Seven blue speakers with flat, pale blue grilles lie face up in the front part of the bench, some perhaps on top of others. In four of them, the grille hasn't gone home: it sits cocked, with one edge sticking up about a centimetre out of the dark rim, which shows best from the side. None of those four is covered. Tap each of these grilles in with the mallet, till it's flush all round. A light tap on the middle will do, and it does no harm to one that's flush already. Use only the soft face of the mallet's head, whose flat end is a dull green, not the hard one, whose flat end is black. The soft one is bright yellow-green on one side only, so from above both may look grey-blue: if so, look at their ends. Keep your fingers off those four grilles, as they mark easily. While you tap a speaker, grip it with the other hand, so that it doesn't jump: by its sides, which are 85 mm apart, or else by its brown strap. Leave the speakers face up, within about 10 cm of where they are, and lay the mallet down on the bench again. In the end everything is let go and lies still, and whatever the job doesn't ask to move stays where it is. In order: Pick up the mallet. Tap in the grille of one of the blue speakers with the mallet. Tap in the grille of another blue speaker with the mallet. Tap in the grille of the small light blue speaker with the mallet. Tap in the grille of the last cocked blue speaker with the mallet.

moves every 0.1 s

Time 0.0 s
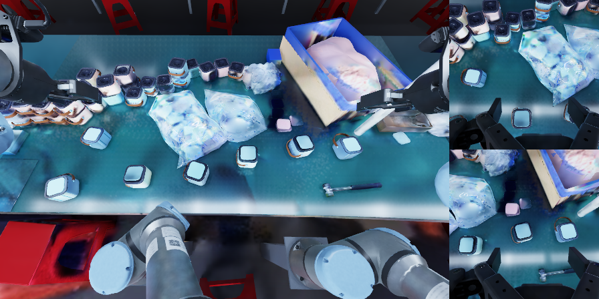C563 R594590325501588547600500496087 L411587330500588548600500500087

R501503499499499499460 L506503501500502500500
R503506498498497498460 L511506501499503500500
R507515495496493496460 L527514503499508500500
R509521493494490495460 L538520504498511499500
R512530491492486493465 L556529506498517499500
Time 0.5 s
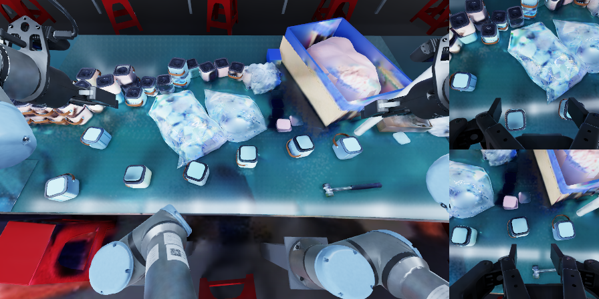C563 R596595323502591542600495506042 L422592331506589546599499489087

R514534490490483492474 L564533506497520498500
R516537489489481491485 L570537506498522498500
R516537488489481492500 L570537506498521498500
R516537488489481493500 L571536506499521498500
R516537489489481494500 L571536506498520497500
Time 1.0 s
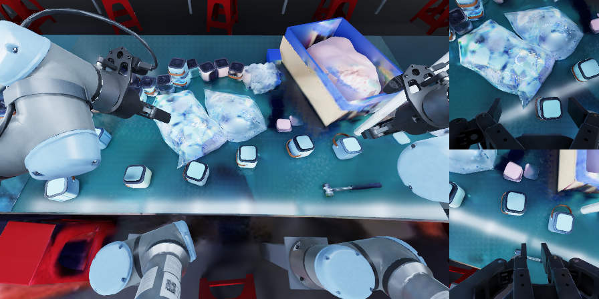C563 R603611318503596527592487536021 L453608333522590539590496457087

R515536489489480495500 L570536506498520497500
R515536489490480496500 L571537506499520497500
R515536489490480497500 L571537506500519497500
R515536490490480498500 L571537505500519496500
R514536491490480498500 L570536505500518496500
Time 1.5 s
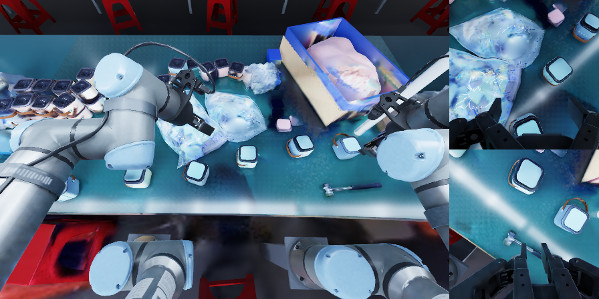C563 R610627313502599512575490565021 L485625336537588529573491432087

R514537491490479499500 L571536505501517496500
R514537491490479499500 L571536506501516496500
R514536491490479500500 L571537505502516496500
R513536491491480501500 L570536506502515496500
R513536492491480502500 L570536506503514496500
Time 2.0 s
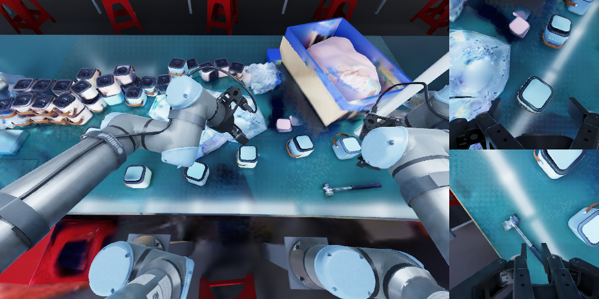C563 R617644309501600497550502587021 L517641339549585520553489416087

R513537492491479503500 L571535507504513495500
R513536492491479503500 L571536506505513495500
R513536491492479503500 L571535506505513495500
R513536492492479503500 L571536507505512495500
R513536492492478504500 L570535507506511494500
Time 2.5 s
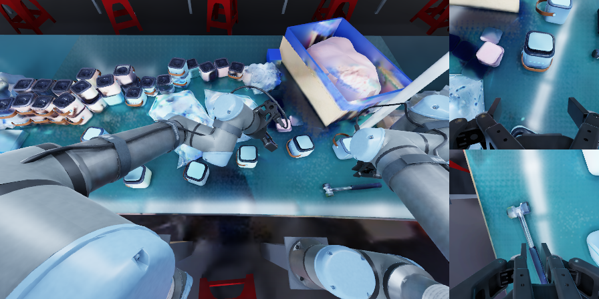C563 R622659305500599485522514597021 L546655341558580516536492407087

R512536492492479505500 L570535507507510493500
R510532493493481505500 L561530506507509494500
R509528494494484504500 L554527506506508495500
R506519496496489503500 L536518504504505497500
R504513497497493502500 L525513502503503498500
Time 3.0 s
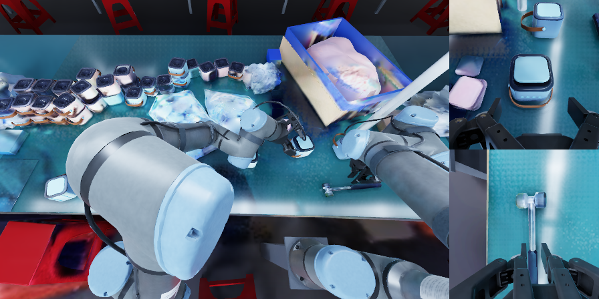C563 R626673302498597475492525596021 L573669344567573515522499402087

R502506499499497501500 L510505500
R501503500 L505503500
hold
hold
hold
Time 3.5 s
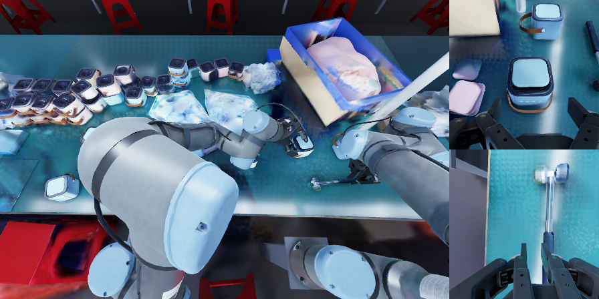C563 R627674302498597474490526596021 L575670344568572515522500402087

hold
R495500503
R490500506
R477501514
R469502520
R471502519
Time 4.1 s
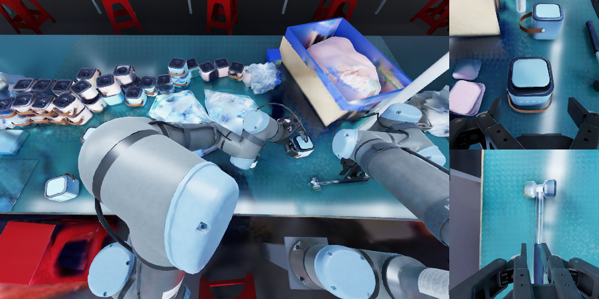C563 R619674307498596474490526596021 L575670344568572515522500402087

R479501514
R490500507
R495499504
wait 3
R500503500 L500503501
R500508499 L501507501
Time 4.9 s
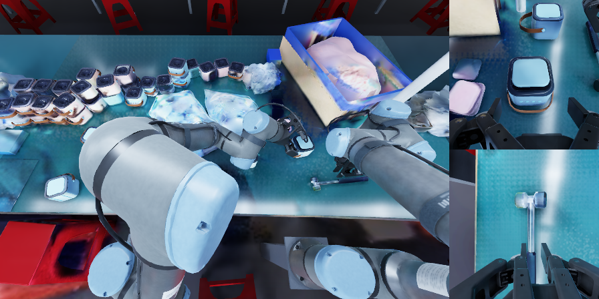C563 R615674310498597474490526596021 L575670344568572515522500402087

R500516496 L503513502
R500522493 L504517502
R500525492 L508519503500499499500
R500526492 L511519503
R499524493 L516516504
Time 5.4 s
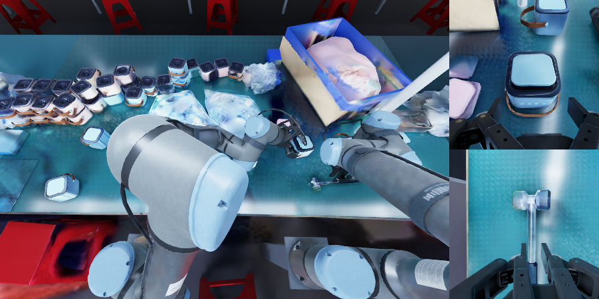C563 R615683307498597474490526596021 L578677345568572516522500403087

R500522493 L519513504
R500516495 L522508505
R500513496 L523505505
R500508497 L518503504
R500505498 L513502503
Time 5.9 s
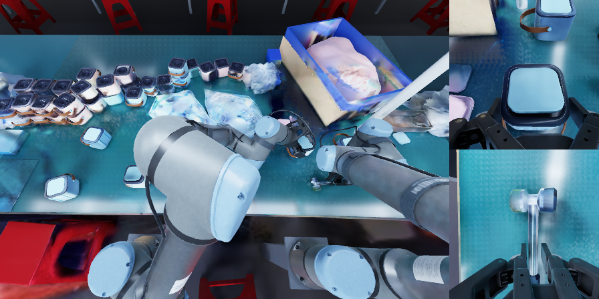C563 R615691305498597474490526596021 L588681348568571516522500403087

R500502499 L506501501499500501482
L503500500499500501482
R500501499500499500479 L500501500500500500483
R500500499500499500479 L500500500500500500485
R500500500500499500479 L500500500500500500485
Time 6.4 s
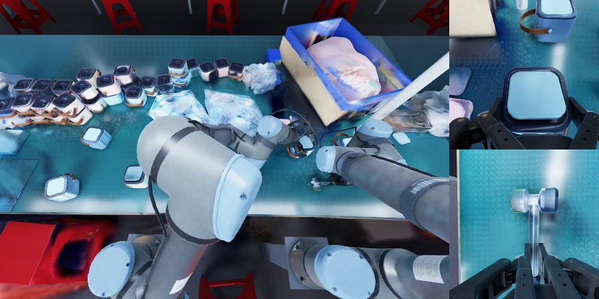C563 R615691305498597474489526596013 L589681348568572516522500403085

R500499500500500500487 L500500499499500500485
R500499500500500500487
R500499500500500500487
hold
hold
R500493501
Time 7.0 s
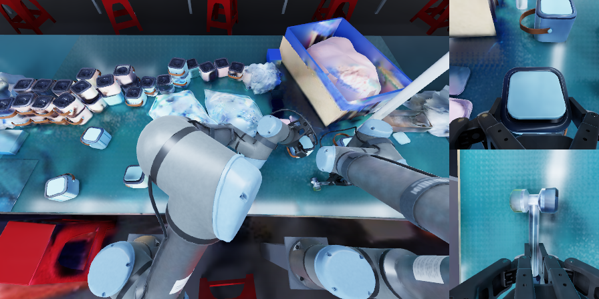C563 R615691305498597474489526596013 L589681348568572515522500403085

R500486500499500499490
R501470506504499501490
R501458512510499502490
R503449531526498505490
R504448545537498506490
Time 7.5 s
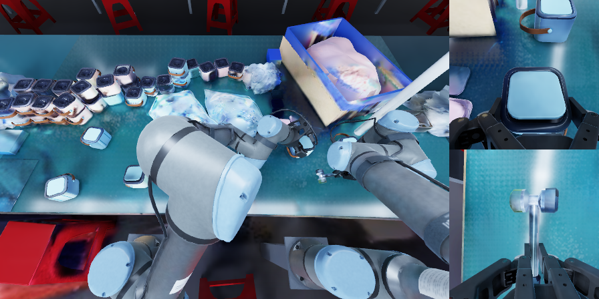C563 R615677310497599486488514598013 L589681348568572515522500403085

R504454555545500509490
R501460555544503510490
R497472551540503513490
R494480547536502513490
R491490540531498512490
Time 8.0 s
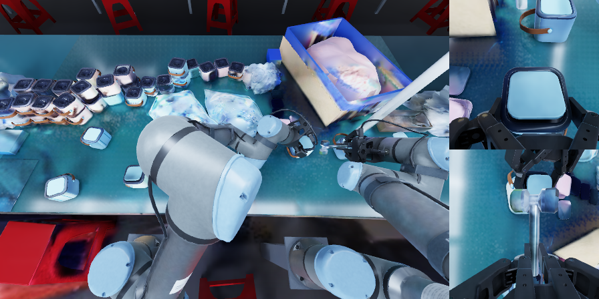C563 R615659336480581555494443582013 L589681348568572515522500403085

R489494537529496510490
R487498532527492505490
R486501530527490502490
R484503524524489498490
R484504520522490497490
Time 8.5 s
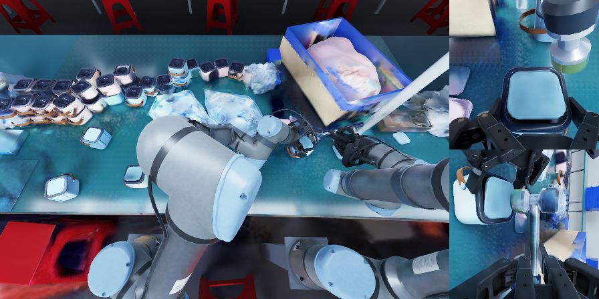C563 R609658351467550580489414550013 L589681348568572515522500403085

R488502513515493497490
R491503508510495498490
R496501503504498499490
R498502501
hold
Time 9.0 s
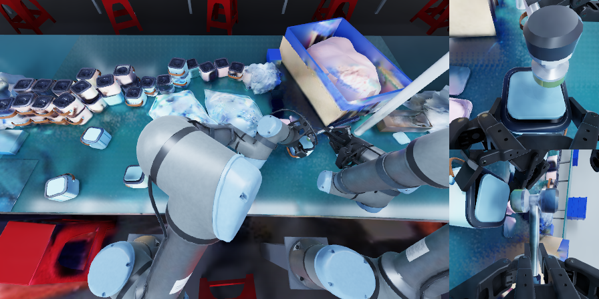C563 R606658354464541583484409538013 L589681348568572515522500403085

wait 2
R499522500
R498543500
R498538501
R499516501
R500479500
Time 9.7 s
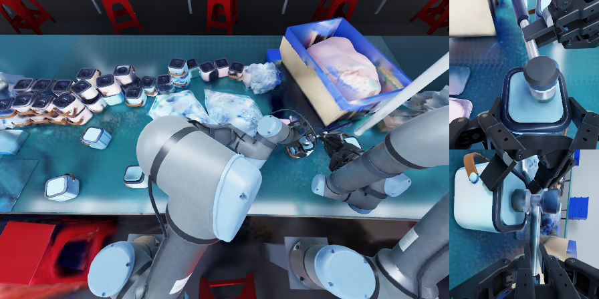C563 R605669354464541583484409538013 L589681348568572515522500403085

R500459500
R500462500
R500484500
hold
hold
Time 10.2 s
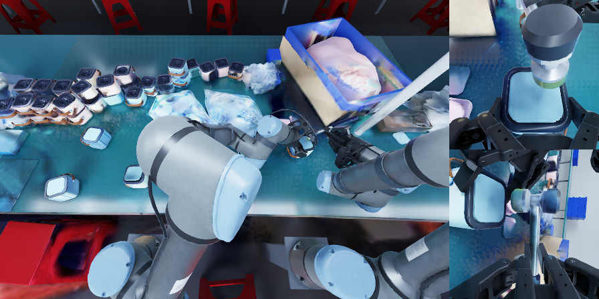C563 R605659354464541584484409538013 L589681348568572515522500403085

R500500499 L500500500500500500514
R499499499
R498498499499501501490 L495496499
R497497499499502502490 L491491499
R489495498500502504490 L478477496
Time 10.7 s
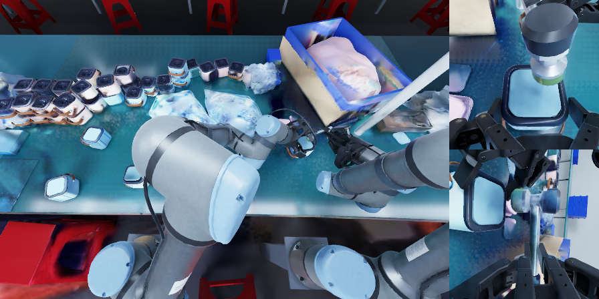C563 R604658354464542584486409539013 L587679347568572515522499403087

R481492498500502504490 L468467494501501500500
R462492496501498503490 L447463491500504501500
R449493495501495501490 L435467490498508502500
R436494493503491500490 L424473489497510501500
R433496493503489500490 L423477488497510500500
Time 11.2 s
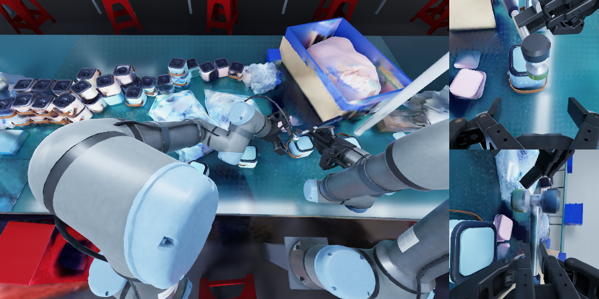C563 R584655351458539582486408536013 L560666342568573506513496401087

R428496492504487500490 L420484489499509499500
R427498491504486500490 L420488489499508498500
R425498490505486500490 L420497490501507498500
R426498490505485500490 L422503490502507497500
R435498491505487500490 L433513491504507499500
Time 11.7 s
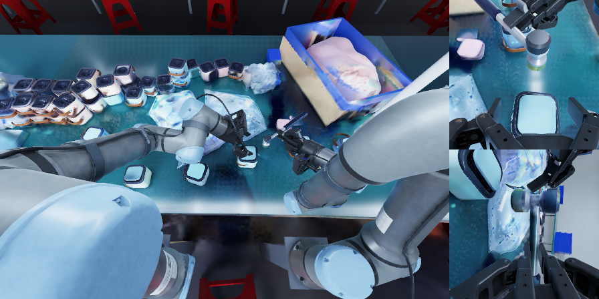C563 R554654348442533574480406527013 L528663337570572498502495400087

R445498493504489501490 L444518492504507500500
R464499496503494501490 L464518495503506501500
R476499497502496501490 L475514497503504500500
R490500499 L490507499
R496500499 L496504500
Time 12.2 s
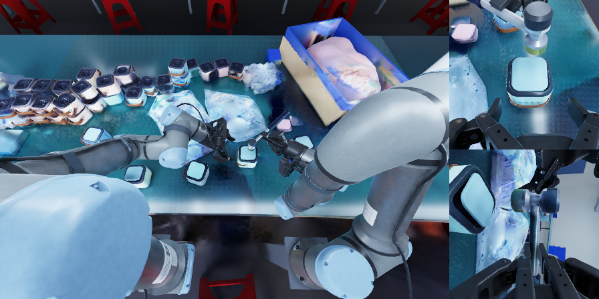C563 R537653346434529569478404520013 L511670335570572496494500400087

hold
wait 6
R500500501 L500503500
R500501501 L501507501
R500503501 L503514501
R500505500 L505519501
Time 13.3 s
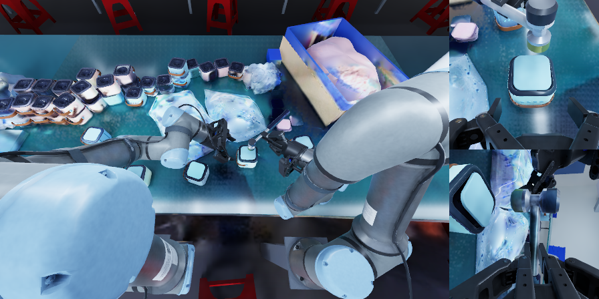C563 R537654346434529569478404520013 L512673336570572496494501400087

R501506500 L509521500
R501507500 L511520499
R501507501 L516517498
R500508501 L519514498
R501507501499500500490 L523509498
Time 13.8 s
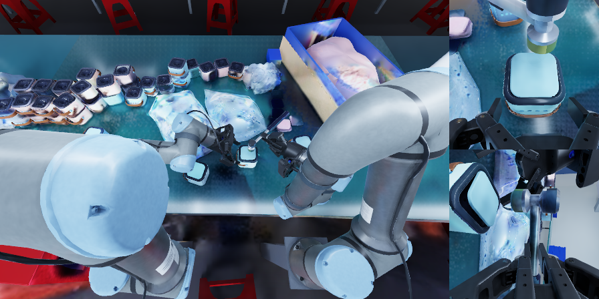C563 R538656346434529569479404520013 L517680335570572496494500400087

R501508500 L523505498
R501507501 L519502499
R500507501 L514501499
R500504501 L507501500500500501482
R500503500 L503500499500500501482
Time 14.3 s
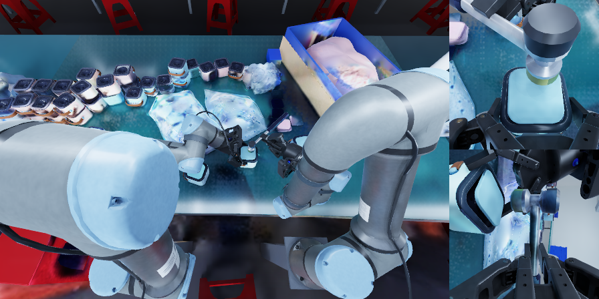C563 R538659346434530569479405521013 L525682335570572496494500400087

L500500500500500500483
L499499499499500500485
L499500500500500500485
L499500500500500500485
hold
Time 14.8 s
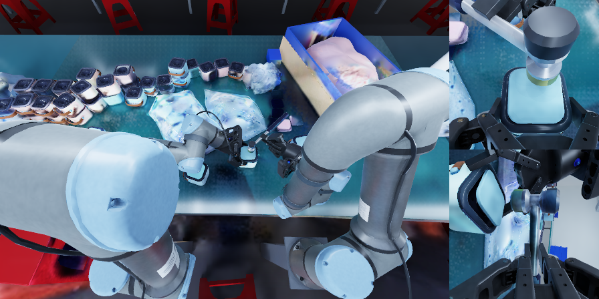C563 R538659346434530569479405521013 L525681335569572496494500400085

hold
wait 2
R498520501
R496540502
R496537502
R498516501
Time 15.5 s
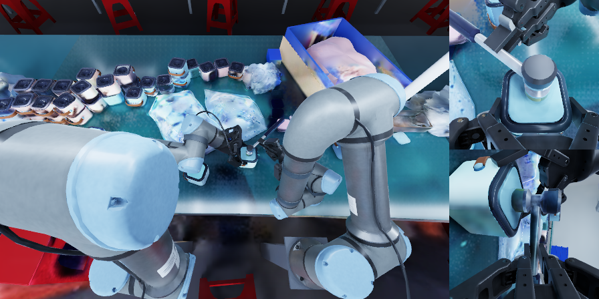C563 R537669347434529569479404520013 L525682335569572496494500400085

R499480500
R499459500
R499462499
R500484499
hold
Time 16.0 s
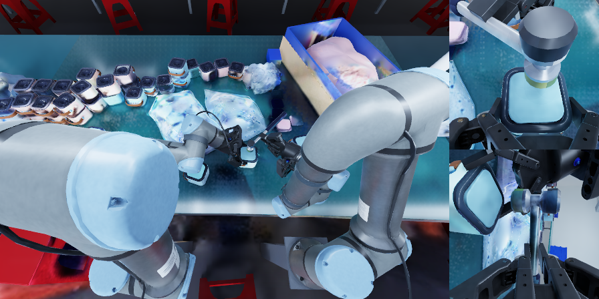C563 R537659347434530569479405521013 L525682335569572496494500400085

hold
hold
R500499499 L500499500500500500514
R499499499
R499497498498502500490 L496496500
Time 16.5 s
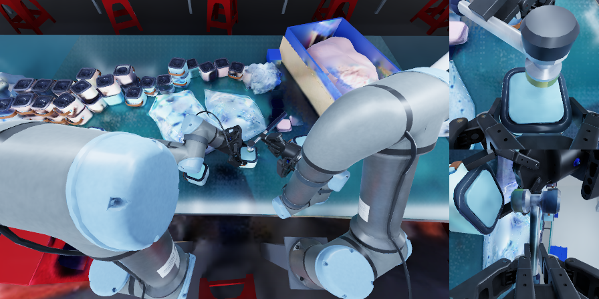C563 R537659347434530569479405521013 L525681335569572496494500400087

R498496498497503500490 L493492500
R493492494496505500490 L480480501
R488490491496505500490 L471471501
R473489485496503498490 L452467496499502504500
R463490483497500496490 L442471490499504508500
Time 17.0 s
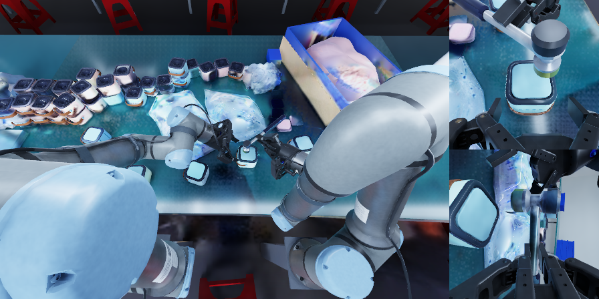C563 R531656343439535571478406528013 L512671334567574494493499400087

R451492479499495495490 L431477485498506510500
R448494479500494496490 L430481483497507510500
R445497478502492498490 L429487481496508510500
R445498478502493499490 L429489479497508510500
R446499478503494501490 L429497479499508508500
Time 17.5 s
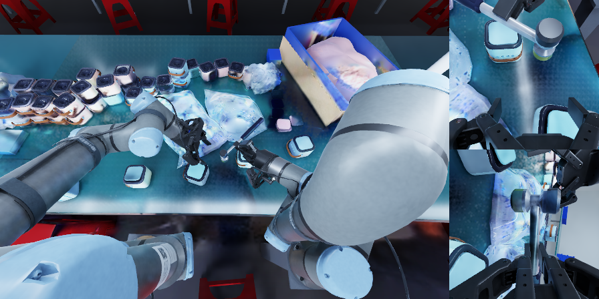C563 R507654333434537565471407524013 L480664326554583484482493402087

R445499478504495503490 L429501479501509507500
R452499480504496505490 L440510483504510504500
R458500483504497505490 L449515486506510502500
R472500489502498503490 L468516491506507500500
R481500492501499502490 L478512495505505500500
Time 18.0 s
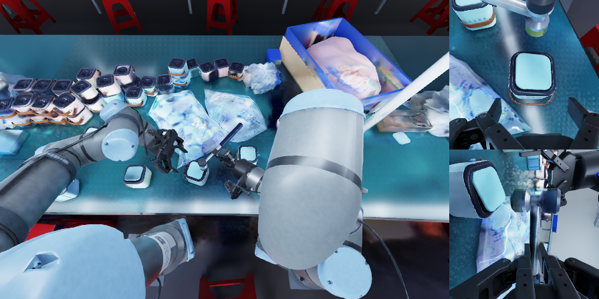C563 R489653326429530563476405518013 L457669320548586483470497405087

R493500497 L492506498503502500500
R496499498 L496502499
hold
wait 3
R499500501 L501504500
R498501501 L501507500
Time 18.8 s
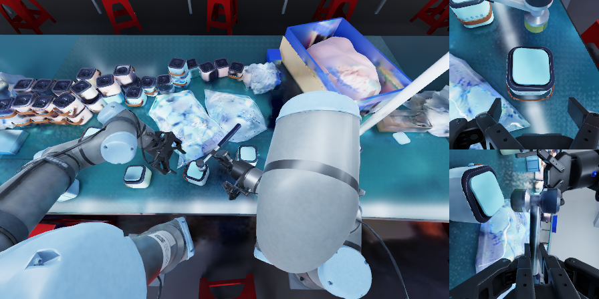C563 R487653325428530563476405518013 L455670319547587484468500405087

R497503502 L503514500499501499500
R496505502 L505518500499501498500
R494506502 L509521498499501496500
R493506503 L512520497499501495500
R493507503 L517516495497501492500
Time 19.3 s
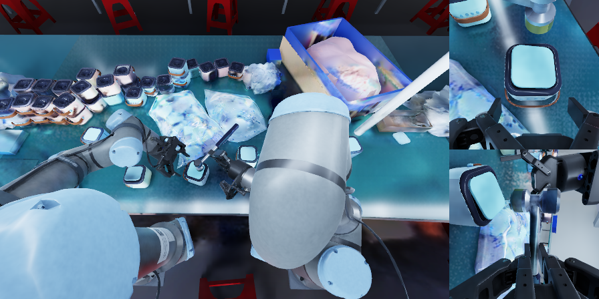C563 R484655326428530563476405518013 L458678319552584482467500405087

R493507503 L519512494496500491500
R493507503 L522507492496500489500
R493506503 L523505491496500489500
R494506503 L519502493497500490500
R495507503 L515501494497500493500
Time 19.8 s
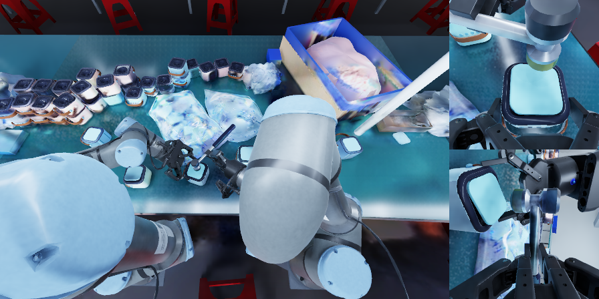C563 R482658327428530563476405518013 L467681316563574478467500405087

R496505502 L508500497499500496482
R498504502 L504501498499500499482
R499502501 L501501500500500500483
L500501500500500500485
L500501500500501500485
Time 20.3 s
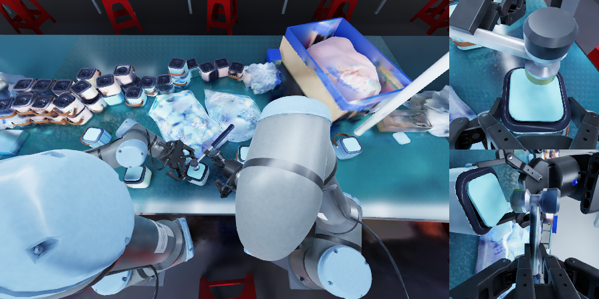C563 R480659328428530563476405518013 L469681315566572477468500405085

L500501500500501500485
hold
hold
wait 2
R499520501
R498541502
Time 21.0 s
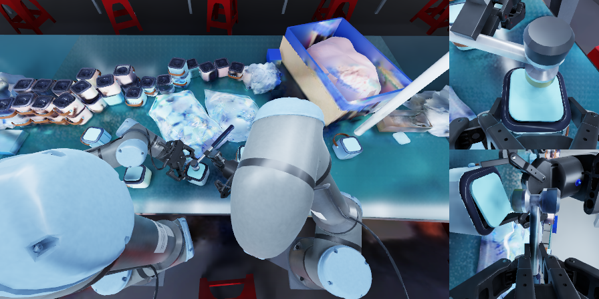C563 R480663328428530563476405518013 L469681315565572477467500405085

R498537502
R500516501
R500480500
R500459500
R500462500
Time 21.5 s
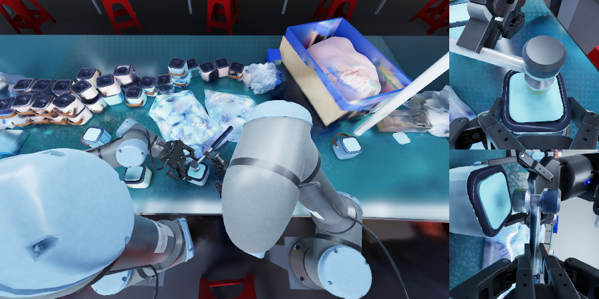C563 R480661328428530563476405518013 L469681315565572477467500405085

R501483500
hold
hold
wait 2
R501499499 L500500500500500500514
R502498499
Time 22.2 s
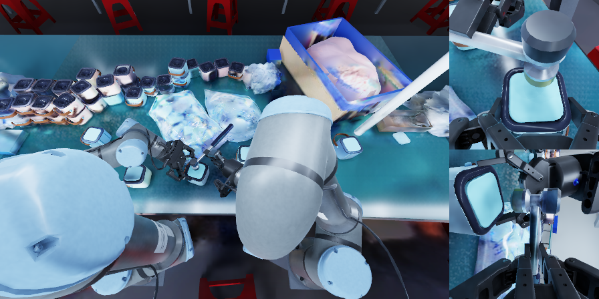C563 R480659328428530563476405518013 L469681315565572477467500405086

R504497498501500497490 L500495499
R505497498502499494490 L500490499
R506494496504497486490 L497472500
R507491495505495480490 L495458501500499501500
R487487496505491478490 L470454498494491502500
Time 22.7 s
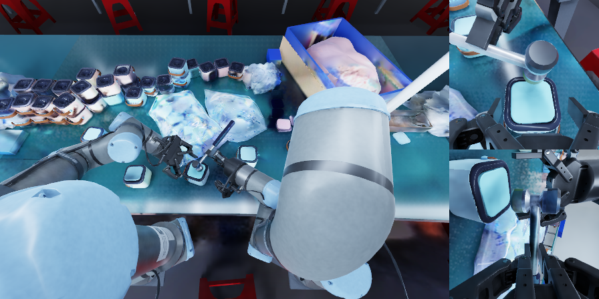C563 R482657327432540561458410512013 L467670315565572477469499405087

R466488499504488479490 L447462495487483503500
R439492503500483484490 L426474494484478500500
R429496505497481487490 L424481495486478498500
R420499506493478493490 L423489496492482495500
R418500504491477496490 L425492497496485494500
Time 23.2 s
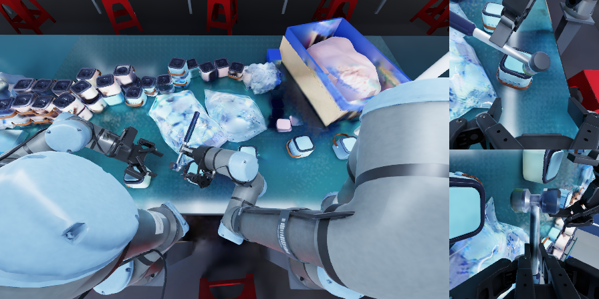C563 R454654328428557540438422499013 L435660313573567485498480402087

R418502503489476500490 L427497499503490492500
R417501501488476502490 L427500500507492492500
R418500500487476505490 L428508499511497493500
R420498499487477507490 L430513498512499494500
R429498498490481507490 L440520496511502497500
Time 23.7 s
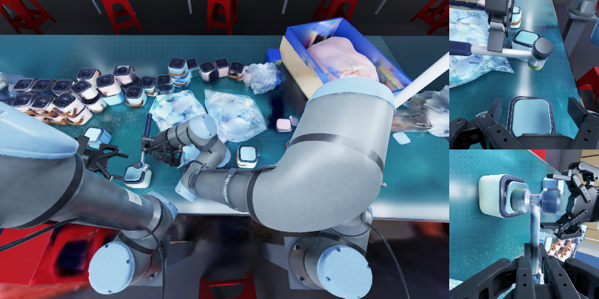C563 R417654329417555499445417492013 L403663313581559499504493400087

R439498497493485507490 L450523495509503498500
R459500498496491505490 L467520495506504500500
R472500498498495504490 L478515496504503500500
R488501500 L491507498
R494500499 L496504499
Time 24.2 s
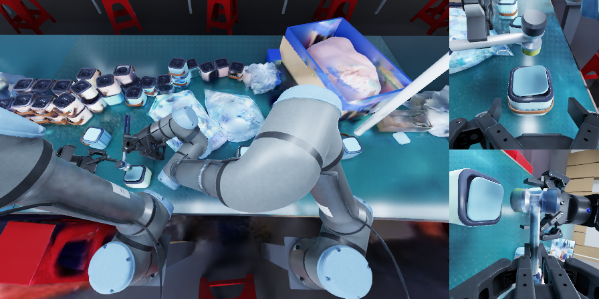C563 R402653328414549487452413490013 L391669311581559500500500400087

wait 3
R499501499 L500504500
R499502500 L501507501
R500503500 L503514501
R500504500 L505518501499499500500
R500505500 L509520500
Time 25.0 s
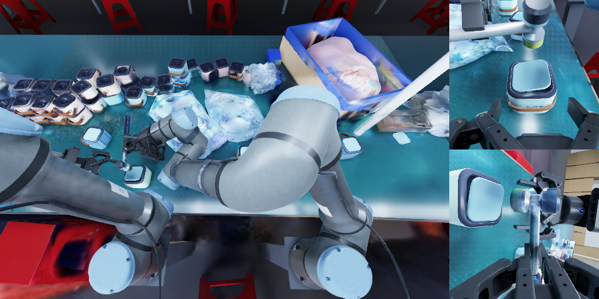C563 R401654328414549487452413490013 L391675311581559501501500400087

R500507500 L511519501
R500508501 L517516501
R500508501499500499490 L520513501
R500508501 L524508500
R500506501 L523505500
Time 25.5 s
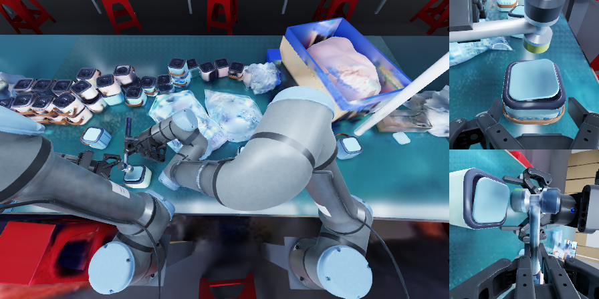C563 R401657328414550487451413491013 L399681311581559501501500400087

R501506502 L519502500
R501505502 L514501501
R501504501 L508500501500500500482
R500503501 L504500501500500500482
R500502501 L501499500500500500483
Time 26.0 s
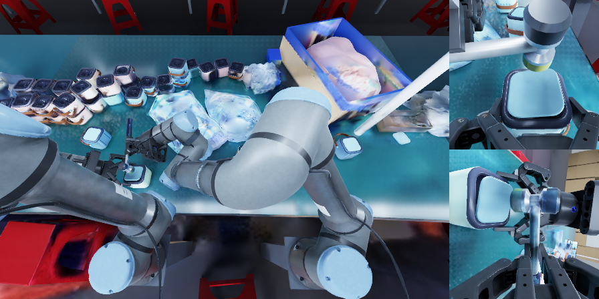C563 R401659328414550487451413491013 L404681312581559501501500400085

L501499500500500500485
L501499500500500500485
L501500500500500500485
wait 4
R499520500
R498540500
R498536500
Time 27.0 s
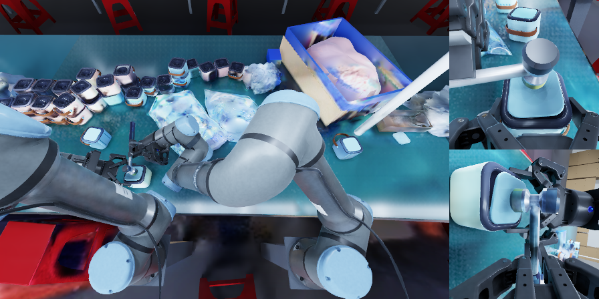C563 R401667329414550487451413491013 L404681312581559501501500400085

R498515500
R499480499
R500459499
R500462499
R500483499
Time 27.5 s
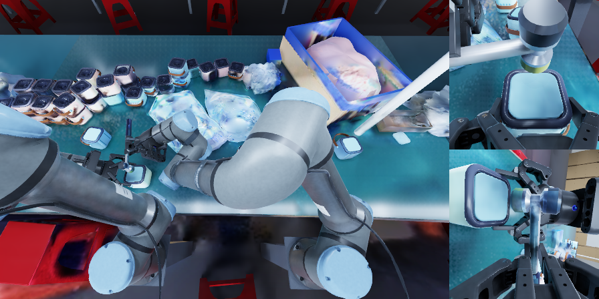C563 R401659329414550487451413491013 L404681312581559501501500400085

hold
hold
R502499499 L500500500500500500514
R504499500
R508498500501500499490 L497498500
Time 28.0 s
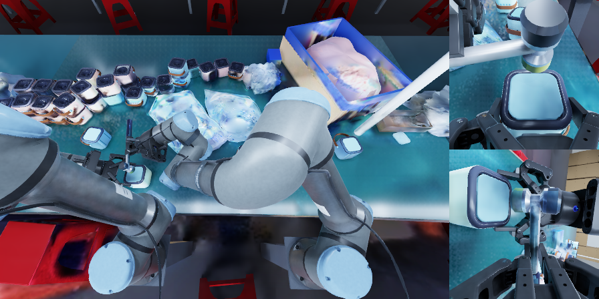C563 R401659328414550487451413491013 L404681312581559501501500400086

R511497502502501498490 L495496500
R527495504505502496490 L486490500
R542494506508503495490 L479486499
R563491508510504493490 L472480499
R572491509510506491490 L471478499
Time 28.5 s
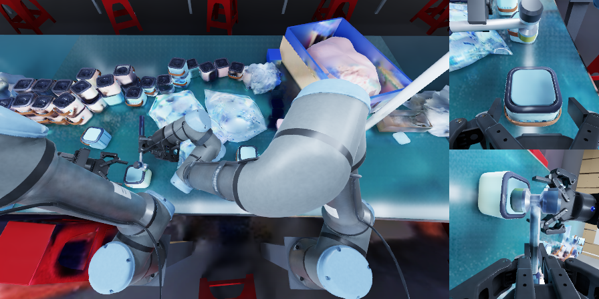C563 R419657330418558495444419485013 L397675311581559501501500400087

R579493510508508488490 L475480500
R580495509505509486490 L480483500
R581498508502511484490 L487487500
R581498506501512484490 L489488500
R581500504499513484490 L493490500
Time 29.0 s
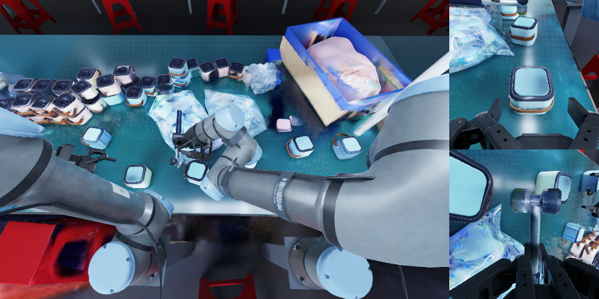C563 R452656334433573510426434489013 L390669311581559501501500400087

R581501504497513485490 L494491499
R581503502494514485490 L496492499
R581504501493515485490 L496492500
R581505498491517485490 L497492500
R582506497491517486490 L497492500
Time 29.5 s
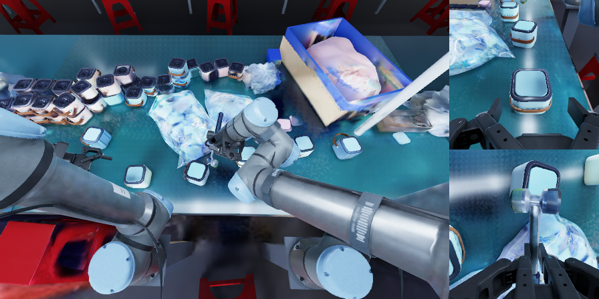C563 R492658334458590515412456516013 L388664311581559501501500400087

R582506496491517486490 L498493500
R582506495492516487490 L498493500
R581506494493516487490 L499493500
R581506493494516487490 L499493500
R580506492495516487490 L499493500
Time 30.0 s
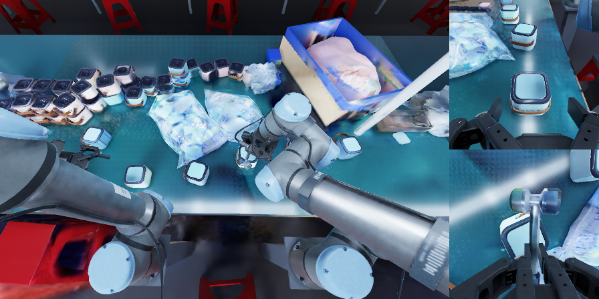C563 R525661332479597512412476540013 L388662311581559501501500400087

R581505491495517488490 L499494500
R580505489495517489490 L499493500
R581505488495518488490 L499494500
R580506485495519487490 L499493500
R580506483496521487490 L499494500
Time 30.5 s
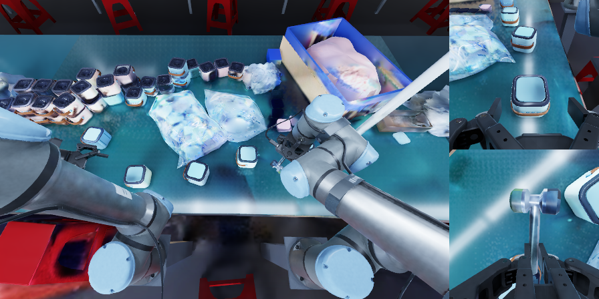C563 R565664326503600506426498567013 L388658311581559501501500400087

R579506479495524488490 L499493500
R578507476495527489490 L500493500
R576512471492532491490 L500493500
R574516468492535492490 L499493500
R568526466488534498490 L499492500
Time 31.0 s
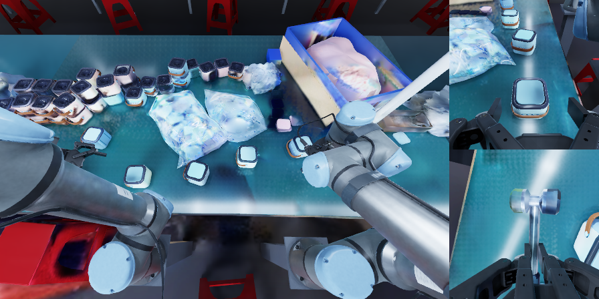C563 R600669313517598489465516592013 L388655311581559501501500400087

R562532468487530502490 L499491500
R542541476489520505490 L500492500
R527543485493512504490 L499493500
R509535494498504503490 L500495500
R504525496 L499496500
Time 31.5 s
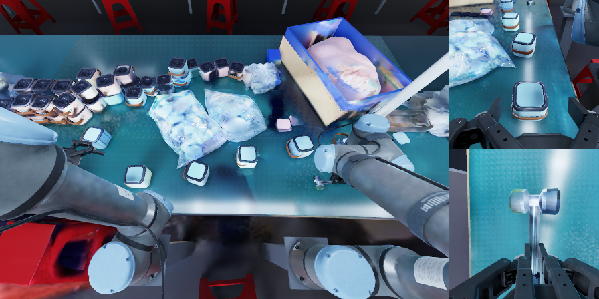C563 R615685305507596474488527596013 L388652311581559501501500400087

R499514499
R500511499
R500506500
R500505499
R500503499
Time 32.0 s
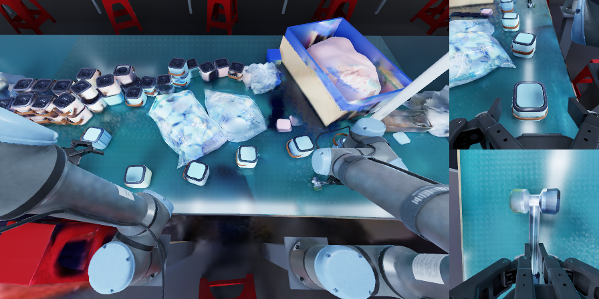C563 R615689305507596474488526596013 L388652311581559501501500400087

R500502499
hold
hold
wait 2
R500500499500500500514
R499499499499499500507
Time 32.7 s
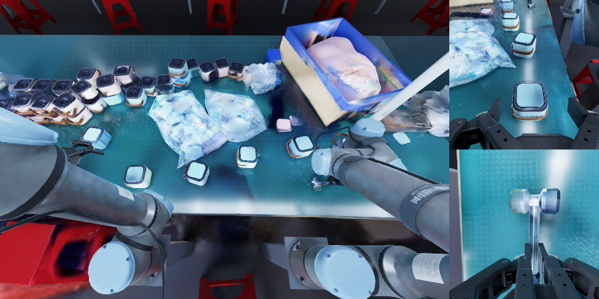C563 R615690305507596474488526596013 L388652311581559501501500400087

R499497500500499499509
R499495502
R500487504501500500506
R499480504500500500505
R498466508500500500513
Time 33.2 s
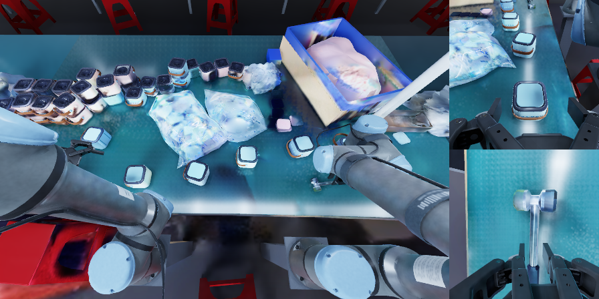C563 R614686306507596474487527595026 L388652311581559501501500400087

R497458510500501500509
R497450512500500500533
R497448511501500500526
R497453510501500500540
R498459509501500500540
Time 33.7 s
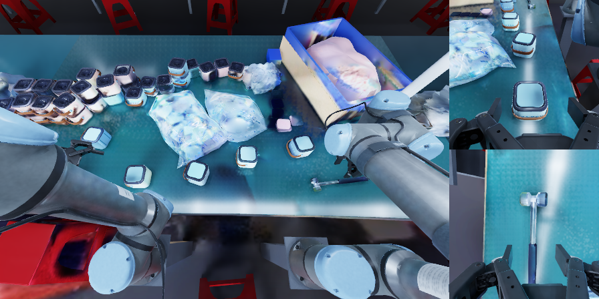C563 R613665310507596474487527595059 L388652311581559501501500400087

R498474506500500500529
R499483504500500500516
R499494502
R499496502
hold
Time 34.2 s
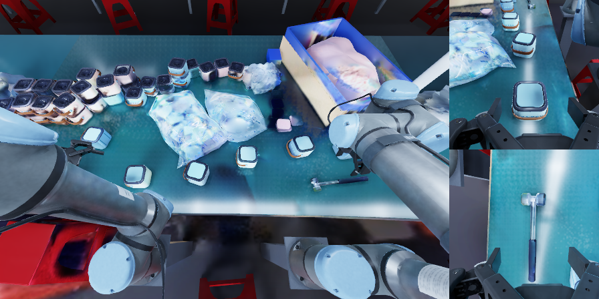C563 R613658311507596474488527595087 L388652311581559501501500400087

hold
hold
hold
hold
hold
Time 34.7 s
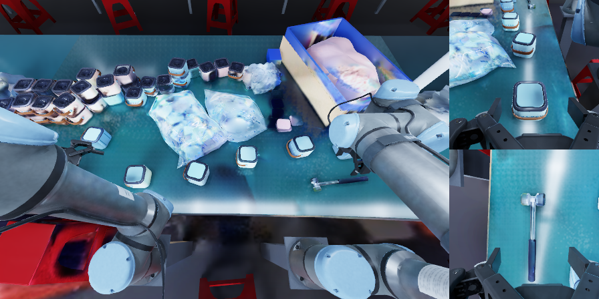C563 R613658311507596474488527595087 L388652311581559501501500400087

hold
hold
hold
hold
hold
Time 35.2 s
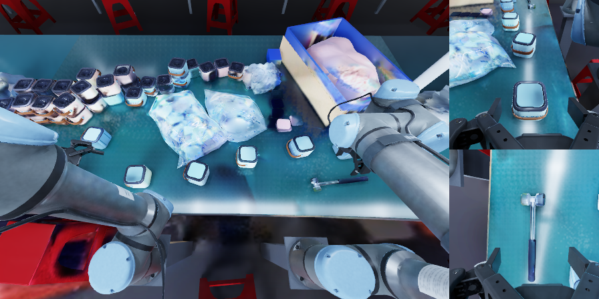C563 R613658312507596474488527595087 L388652311581559501501500400087

done
